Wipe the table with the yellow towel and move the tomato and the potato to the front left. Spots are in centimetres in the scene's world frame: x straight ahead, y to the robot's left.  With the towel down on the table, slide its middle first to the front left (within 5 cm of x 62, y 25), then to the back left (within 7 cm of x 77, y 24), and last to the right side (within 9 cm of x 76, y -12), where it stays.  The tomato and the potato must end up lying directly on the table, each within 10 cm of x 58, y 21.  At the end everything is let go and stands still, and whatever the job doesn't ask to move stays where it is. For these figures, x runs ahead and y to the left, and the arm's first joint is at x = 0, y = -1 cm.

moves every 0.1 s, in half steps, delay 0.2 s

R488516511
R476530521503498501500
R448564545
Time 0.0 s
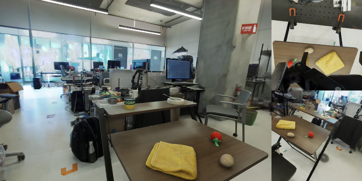C510 R609477306491599505417495445090e671411196

R426590562504496502500
R407616577504496502500
R396630585501496502500
R392636590501496502500
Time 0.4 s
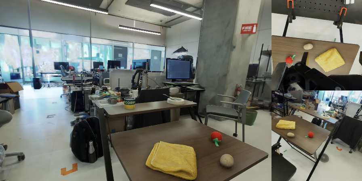C510 R603485312489599509418496443090e668407202

R390638594501496502500
R386638596501498502500
R384636600501498502500
R380634605502498503500
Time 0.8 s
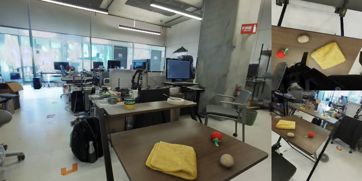C510 R588507325488598513420498440090e655396225

R379636606502498503500
R378638609502498503500
R378640609502498503500
R378640609505496504500
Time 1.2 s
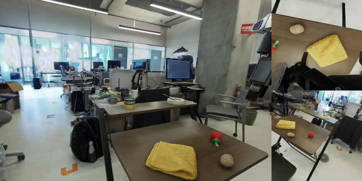C510 R573525338486598515422499438090e637395251

R376642610505496504500
R379642611507496503500
R379640613507496503500
R389638607508496502500
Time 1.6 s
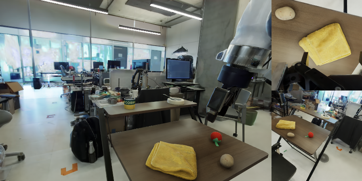C510 R557545351484597517424498436090e620405274

R401636600508496502500
R423636583508498502500
R442634568506500501500
R459624554
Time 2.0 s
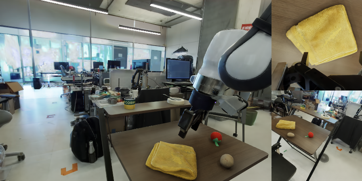C510 R543564362482597518425498434090e607422289

R469612543
R476592536
R481576530
R486558526
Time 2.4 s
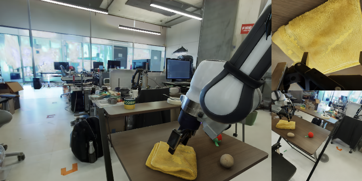C510 R540582366482597518425498434090e600436297

R488548522
R492528520
R494520516
R498518511
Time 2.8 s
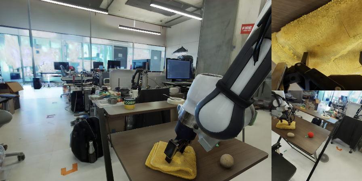C510 R538589367481596519425498434090e598443299

R500518510
R500518510
R500518510
R500518507
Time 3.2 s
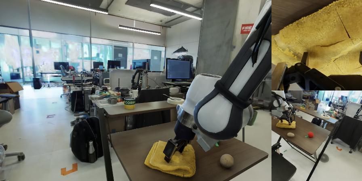C510 R538589368481596519425498434090e598444299

R502516506
R503516505
R503516505
R503516505
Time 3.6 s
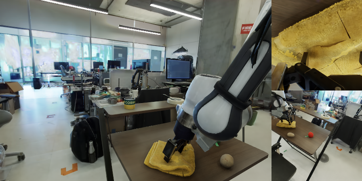C510 R538589368481596520425499434090e597444299

R503516505
R503516505
R503516505
R503516505
R503516505
R503516505
R491516487
R479518469
R460518440
R446518413
R440526408
R442534411
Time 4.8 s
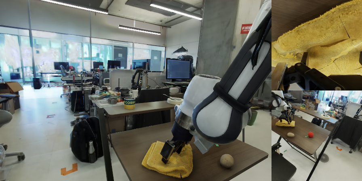C510 R533590364481596521425499434090e594444296

R451534456
R457534497
R465534545
R470536581
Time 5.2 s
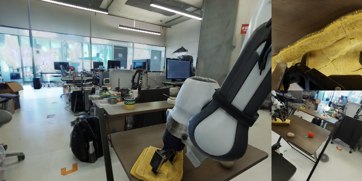C510 R524590355480596521426500433090e588445291

R471536604
R473536617
R475536623
R474536622
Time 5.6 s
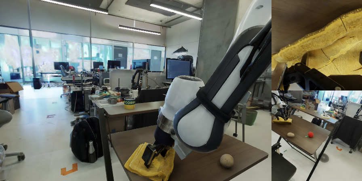C510 R518590367481596522425500434090e587452294

R471534618
R469532615
R473518600
R477504583
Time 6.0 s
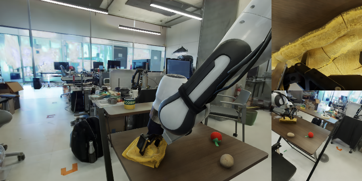C510 R514590381482596522424501435090e589461298

R485506556
R489506534
R492506517
R496506508
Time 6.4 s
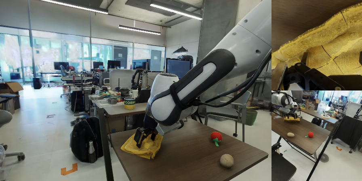C510 R512591393483596522424501435090e590472301

R498504504
R499504503
R501504502
R502504499
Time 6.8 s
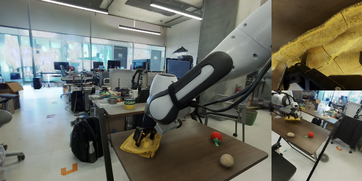C510 R511591394482596521425500434090e590474301

R502504499
R502504496
R502504496
R502504496
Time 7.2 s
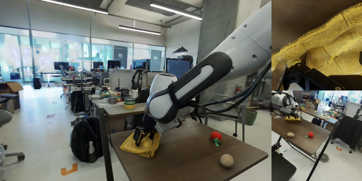C510 R511591394482596520425500434090e591474302

R502504496
R502504496
R502480496
R502458496
R508416497
R515374497
R546360500496506498500
R578360498494510494500
R631394498488518493500
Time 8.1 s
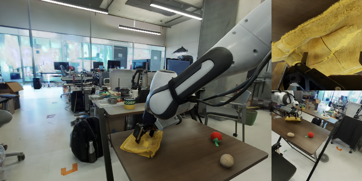C510 R511583396481596521425500434090e592469302

R671428496484524491500
R700454495483528490500
R710466496483528490500
R707468495484528491500
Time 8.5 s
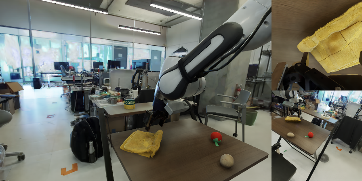C510 R526575399485597518420499441090e597456304

R701464494484528491500
R697460495484528491500
R695458496486530493500
R691458497486530493500
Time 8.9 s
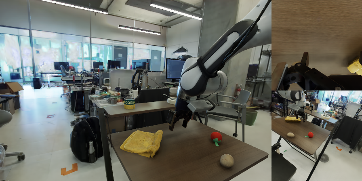C510 R560576403493599511411498454090e608447308

R689460498486530493500
R669462497488526493500
R650462497489524495500
R618462495492520496500
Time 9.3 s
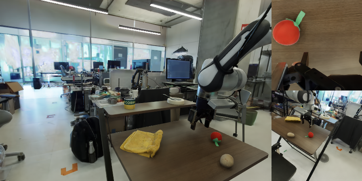C510 R588576405498600504405499467090e617443310

R592462493493516497500
R555460492496510498500
R527460489497506499500
R509460489
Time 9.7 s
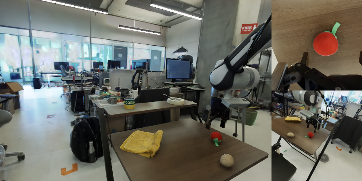C510 R605577406500600500403500475090e622442312

R503460491
R502460492
R502460492
R502462492
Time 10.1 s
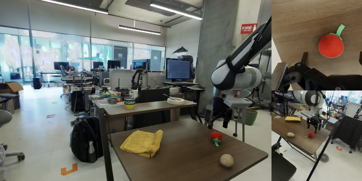C510 R605577406500600499403500476090e623442312

R504470492
R504482492
R504496495
R502504499
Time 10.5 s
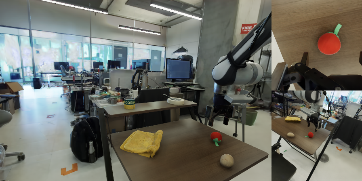C510 R605572405500600499403500476090e623439310

R501508502
R499508506
R498506508
R498506508
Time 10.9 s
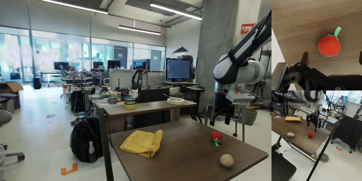C510 R606571404500600499403500476090e623437309

R498506508
R498506508
R498506508
R498506508
R498522511503504501500
R498536511
R497552509502508499500
R498564508500508500500
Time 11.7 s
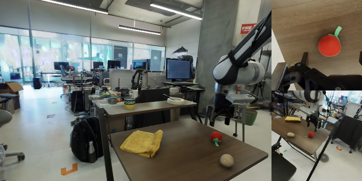C510 R606572404500600499403500477090e623438310

R497566509500508500500
R498562511
R496552512
R496540512
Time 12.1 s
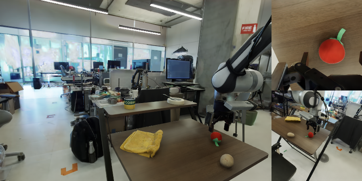C510 R606581404500600499402500479090e622443312

R495524511
R497510509
R497502509
R497498507
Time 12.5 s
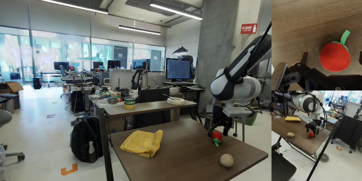C510 R606587405501600499402501479090e621448314

R497498507
R498498504
hold
hold
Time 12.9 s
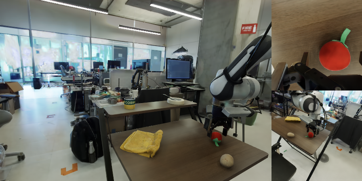C510 R606587405501600500402501480090e621449314

hold
hold
hold
hold
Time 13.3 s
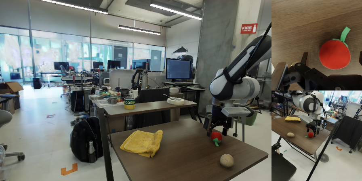C510 R606587406500600500402500481090e622449314

hold
hold
R501500497500498500460
R501502497500498500460
R502502499499498498460
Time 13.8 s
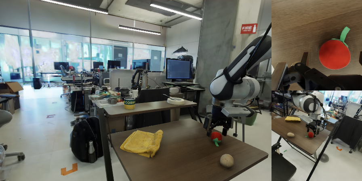C510 R605587406500600500402500481088e622449314

R502502499499498498460
R502502499499498498460
R502500499500498500460
R501478497500498500460
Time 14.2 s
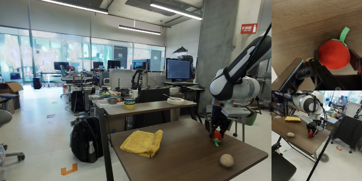C510 R605587406500600500402500481046e622449314

R501456497500498500460
R489420488500498500460
R479388476499498498460
R449386445499504498490
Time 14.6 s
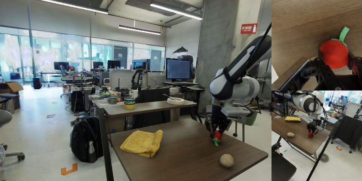C510 R605586406500600500402500481042e622448314

R426400415498510497490
R399432382498516497490
R384462364498518494490
R379480357499520496490
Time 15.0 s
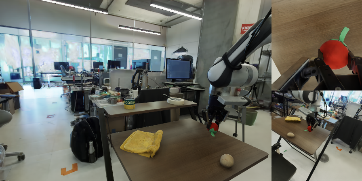C510 R594572402498600500401498484042e618439308

R380486362501522494490
R386486367504522495490
R388484373505522497490
R390482376505522497490
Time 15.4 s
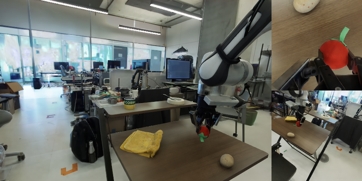C510 R571572383499600497400499493042e609432300

R388482378505524497490
R389480382506524498490
R387482383506524498490
R397482394504522499490
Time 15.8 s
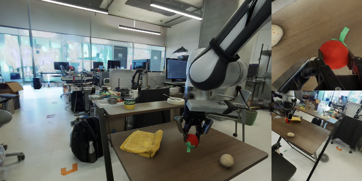C510 R550571365500600498400500503042e599430291

R405484402504522499490
R427496421504520499490
R444508439504518499490
R469540465503512501490
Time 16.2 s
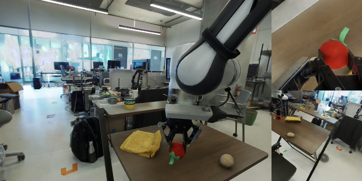C510 R534571350500600498401501511042e593429284

R487568485503508501490
R499580503504506499490
R501582509506506501490
R497568509504504502490
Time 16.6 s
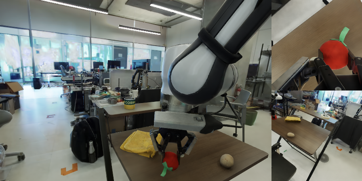C510 R528575343501600498401501516042e588432281

R494554509
R491530508
R491514508
R492502506
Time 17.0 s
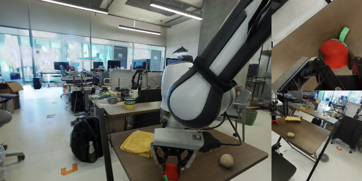C510 R529587343502600499401502516042e585438283

R493498504
R495498503
hold
hold
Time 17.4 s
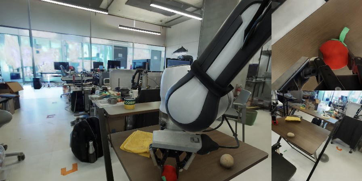C510 R528587344501600499401501517042e585440283

hold
R503502498
R505502497
R505502497
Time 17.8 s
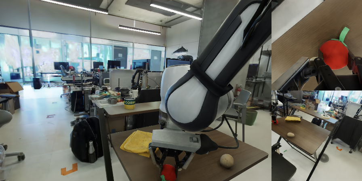C510 R527587344500600500402500518042e585440283

R505500497
R503500498
hold
hold
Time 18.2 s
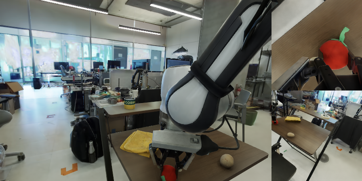C510 R528587344500600500402500518042e584440283

hold
R500496500500500500540
R500494500500500500540
R500474500500500500540
R500456500500500500540
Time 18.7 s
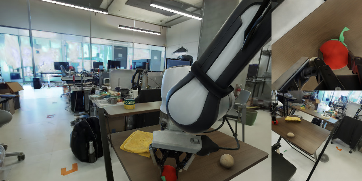C510 R528587344500600500402500518046e585440283

R510420500500500500531
R523392502499500498521
R561394507498506497511
R595406516497514495500
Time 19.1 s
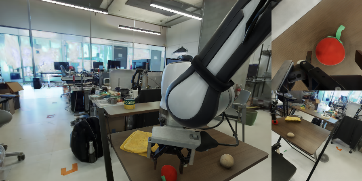C510 R527582345498600501402498518088e587436283

R638438525497522495500
R667468529497526495500
R683486535498528497500
R686494539499528498500
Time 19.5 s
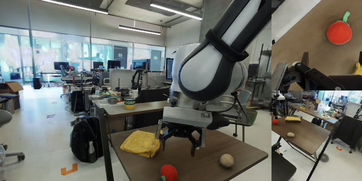C510 R541571350500600500404499527090e593427282

R678494539499530498500
R671492539500528500500
R649488535500526500500
R632486531501524502500
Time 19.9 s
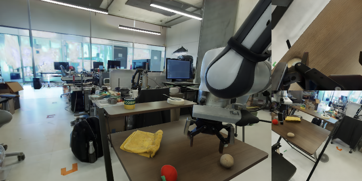C510 R569573357501600500409501541090e602423286

R602486523501518502500
R580486518501514502500
R546486507500508500500
R521486503
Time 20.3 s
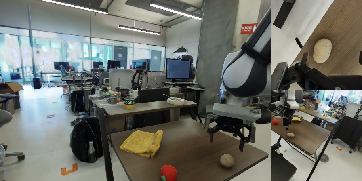C510 R588573362501600500414501551090e608421290

R504486499
R499486498
R499488498
R499488498
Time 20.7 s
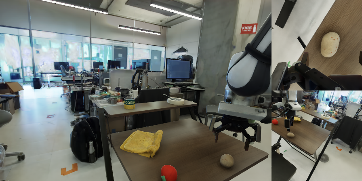C510 R590573363501600500415501552090e610420290

R499488498
R501490497
R502494499
R503498498
hold
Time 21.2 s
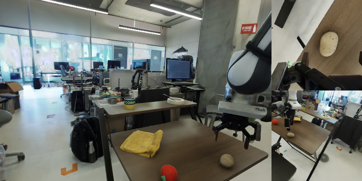C510 R590571363500600500414500552090e610419290

hold
hold
hold
hold
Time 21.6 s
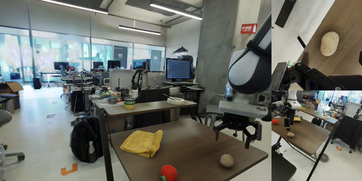C510 R590571363501600500414500552090e610419289

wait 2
R499508506500522500500
R500516510500544500500
R501528512500548500500
R500542514500542500500
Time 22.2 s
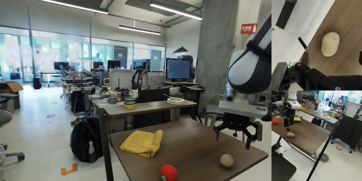C510 R591571362500600499419500559090e610419289

R500562514502526499500
R500576517501516497500
R498582518503508498500
R493584519
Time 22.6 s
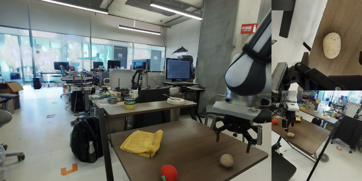C510 R591576362500600498430501571090e608422291

R492576520
R493566519
R495548521
R495532521
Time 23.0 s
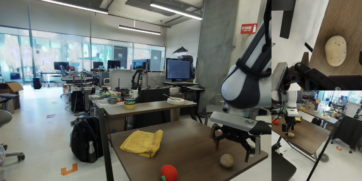C510 R591584362501600498431502572090e605428294

R493522519
R492516517
R493516514
R496516512
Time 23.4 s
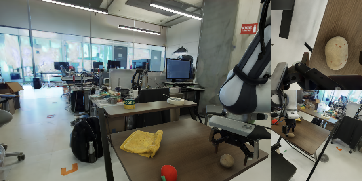C510 R591587363501600499431502573090e604430296

R500514507
R501510504
hold
hold
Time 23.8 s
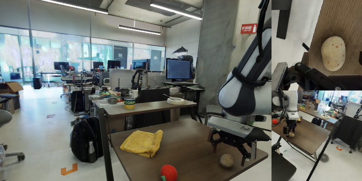C510 R591589364500600500432500573090e605432297

R499496498
R499494498
R501496497
R501496497
R501496497
R501496497
R501496497
R501496497
R501496497500498500460
R501498497500498500460
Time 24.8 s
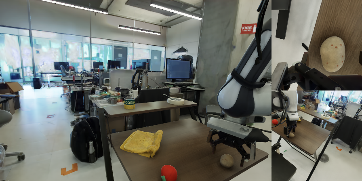C510 R590589364500600500432500573090e605432298

R501498497500498500460
R501498497500500500460
R501498497500500500460
R501498497500500500460
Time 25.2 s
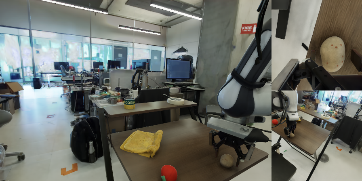C510 R590589364500600500431500573056e605432298

R501474497500500500460
R498452497499500498465
R487414492499500498468
R478384486497500499468
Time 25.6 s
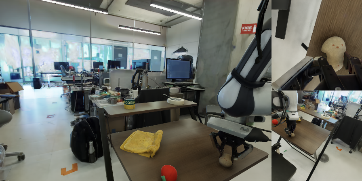C510 R590588365500600501431499573032e605430296

R446388474496476498468
R421402462496454498490
R395440452498436497490
R384472450498426497490
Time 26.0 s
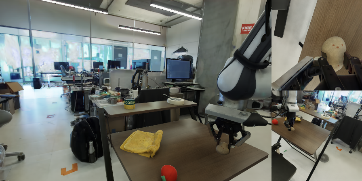C510 R584575365499600501426498568032e605424290

R378496452497422495490
R375508459497420495490
R391522475498428494490
R405540487499438496490
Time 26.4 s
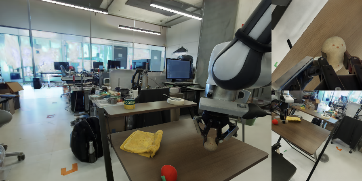C510 R565568356498600501407498536032e603420284

R441574501499458496490
R468604510498476494490
R488612518499490496490
R494608523502496496490
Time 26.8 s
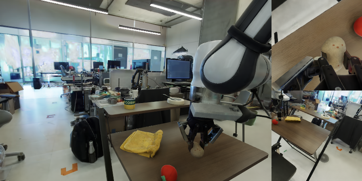C510 R551572350499600499400499507032e599424285

R495592525
R494574523
R491550523
R492534520
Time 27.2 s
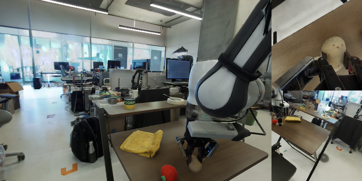C510 R551584351501600500400501505032e594431288

R491522518
R492518517
R494516516
R497518514
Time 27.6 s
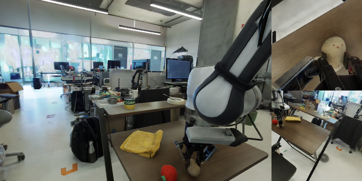C510 R550586352501600500400501505032e593434289

R498518511
R498514508
R499508506
R498502504
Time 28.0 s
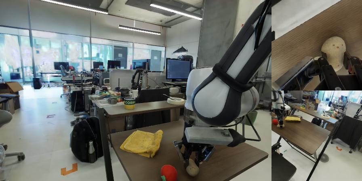C510 R550588353500600500400500505032e593436290

hold
R499496498
R501496497
R502496496
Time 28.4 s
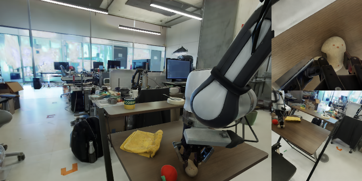C510 R550589354500600500400500505032e593437291

R503496498
R503496498
R503496498
R503496498
R503496498
R503496498500500500540
R503494498500500500540
R503474498500500500540
R503452498500500500540
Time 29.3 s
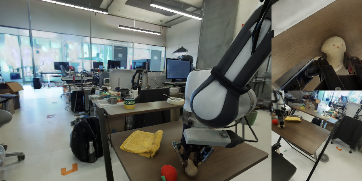C510 R550589354500600500400500505040e593436291

R497416502499500498540
R493386507499500498531
R472388531504482499521
R451402550510464500511
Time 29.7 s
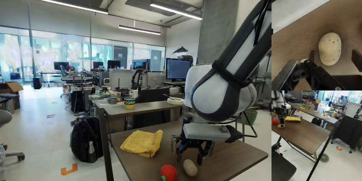C510 R548583355499600501400499504074e595433290

R423440576517444503500
R400476602519432504500
R382502618522426504500
R370520633523424506500
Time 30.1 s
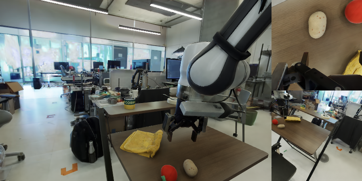C510 R541568363496600508401497486090e597428288

R373534634522428507500
R377542632522430507500
R396568611516446506500
R412590591512460504500
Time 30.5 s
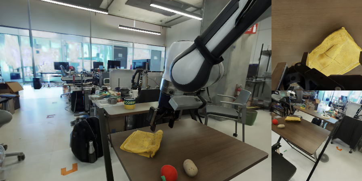C510 R523566382487597518415498448090e595440295

R436610563506476501500
R450618544503486501500
R463610527500492500500
R470596520500494500500
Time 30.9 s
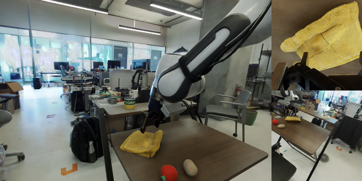C510 R515574391483596521423500436090e594455301

R476578514
R481564511
R483544507
R485530503
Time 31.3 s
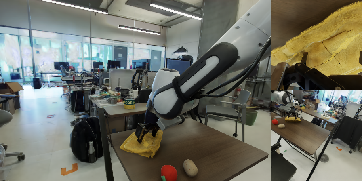C510 R513588394482596521423500436090e592469302

R489526498
R495526496
R497524495
R498522494
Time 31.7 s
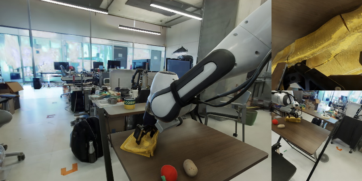C510 R511589395482596522424500435090e592473302

R500518493
R499510496
R501506494
R501506494
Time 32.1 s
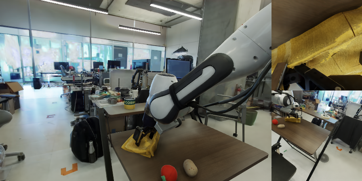C510 R511591395482596521425500434090e592476302

R501506494
R501506494
R501506494
R501506494
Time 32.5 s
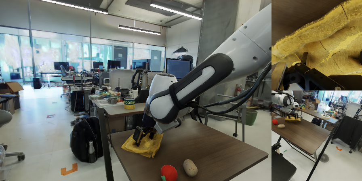C510 R511591395482596521425500434090e592476302

R501506494
R501506494
R501506494
R501506494
R523506502500504500500
R543508510500506500500
R581508523500512500500
R616508535500518500500
R645508540498522501500
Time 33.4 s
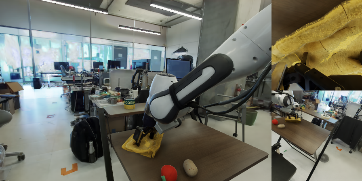C510 R511591396482596521425500434090e592476303

R661506538497524499500
R665506531496524498500
R664506522496524498500
R662506518495524496500
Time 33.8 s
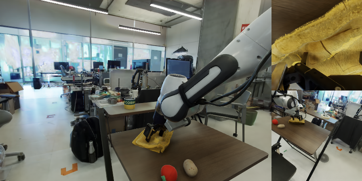C510 R529591406483596524418500442090e598472307

R661506517495524496500
R663506516496524498500
R662506518496524498500
R662508518496524498500
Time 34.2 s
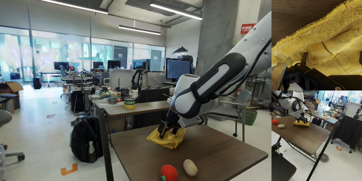C510 R548591413486596525413500451090e605468311

R662510518496522498500
R659510518496522498500
R659512518499524498500
R652512521499524498500
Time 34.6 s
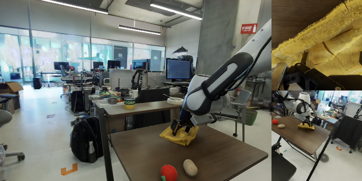C510 R567591420488596526408500460090e613465314

R643512526499522498500
R619506523496518498500
R599500522496516498500
R567500510496512498500
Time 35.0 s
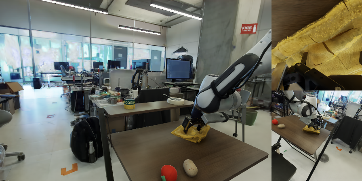C510 R583591426491596527405500468090e619465317

R541500504499508498500
R521500498
R512500497
R512500497
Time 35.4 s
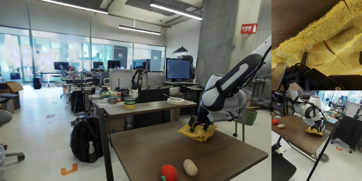C510 R592591428492596526404500472090e622465318

R512500497
R512500497
R512500497
R512500497
R512500497
R512500497
R512500497
R512500497
R512480497
R512460497
R514418495
R514378493
R518342476
R520316458
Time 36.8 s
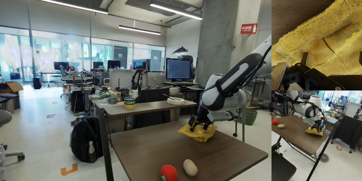C510 R592588429492596527404500472090e622462317

R524322436
R528338416
R531370409
R530394412
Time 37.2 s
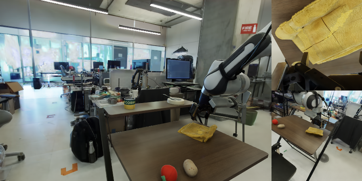C510 R592569428492596527404500472090e623448314

R527424429
R523442448
R519454463
R516460474
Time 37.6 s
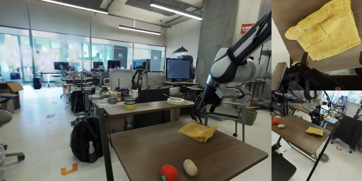C510 R594561421493596525404500472090e624437310

R515462480
R513460484
R510462483
R507470481
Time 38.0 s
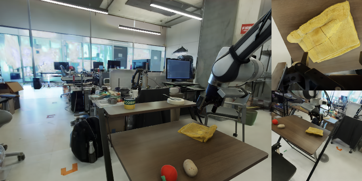C510 R595559419493596526404500473090e624434308

R505484482
R504496485
R503506491
R502510499
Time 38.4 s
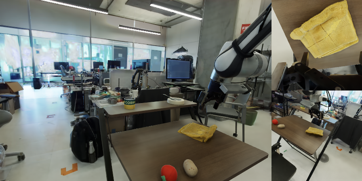C510 R596555418493596527403500474090e624430306

R499508503
R497504507
R497502509
R497502509
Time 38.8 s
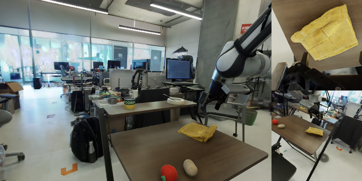C510 R597555416493596526403500474090e624429305

R497502509
R497502509
R497504509
R497504507
R499506506
R499506503
R499504503
hold
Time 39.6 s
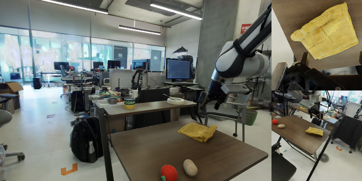C510 R596555417493596527403500474090e624430305

hold
hold
hold
hold
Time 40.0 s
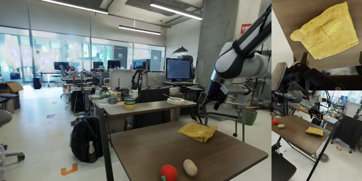C510 R596556417493596527403501474090e624430306

R501498497
R501498497
R502498496
hold
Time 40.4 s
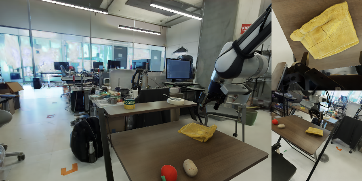C510 R596556417493596527403501474090e624430306

R501498497
hold
R502498496
hold
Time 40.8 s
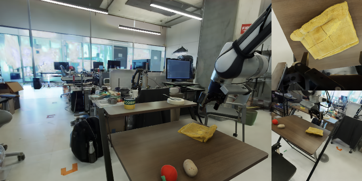C510 R596556417493596527403501474090e624430306

hold
hold
hold
hold
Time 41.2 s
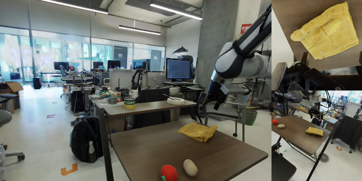C510 R596556417493596527403501474090e624430306

done
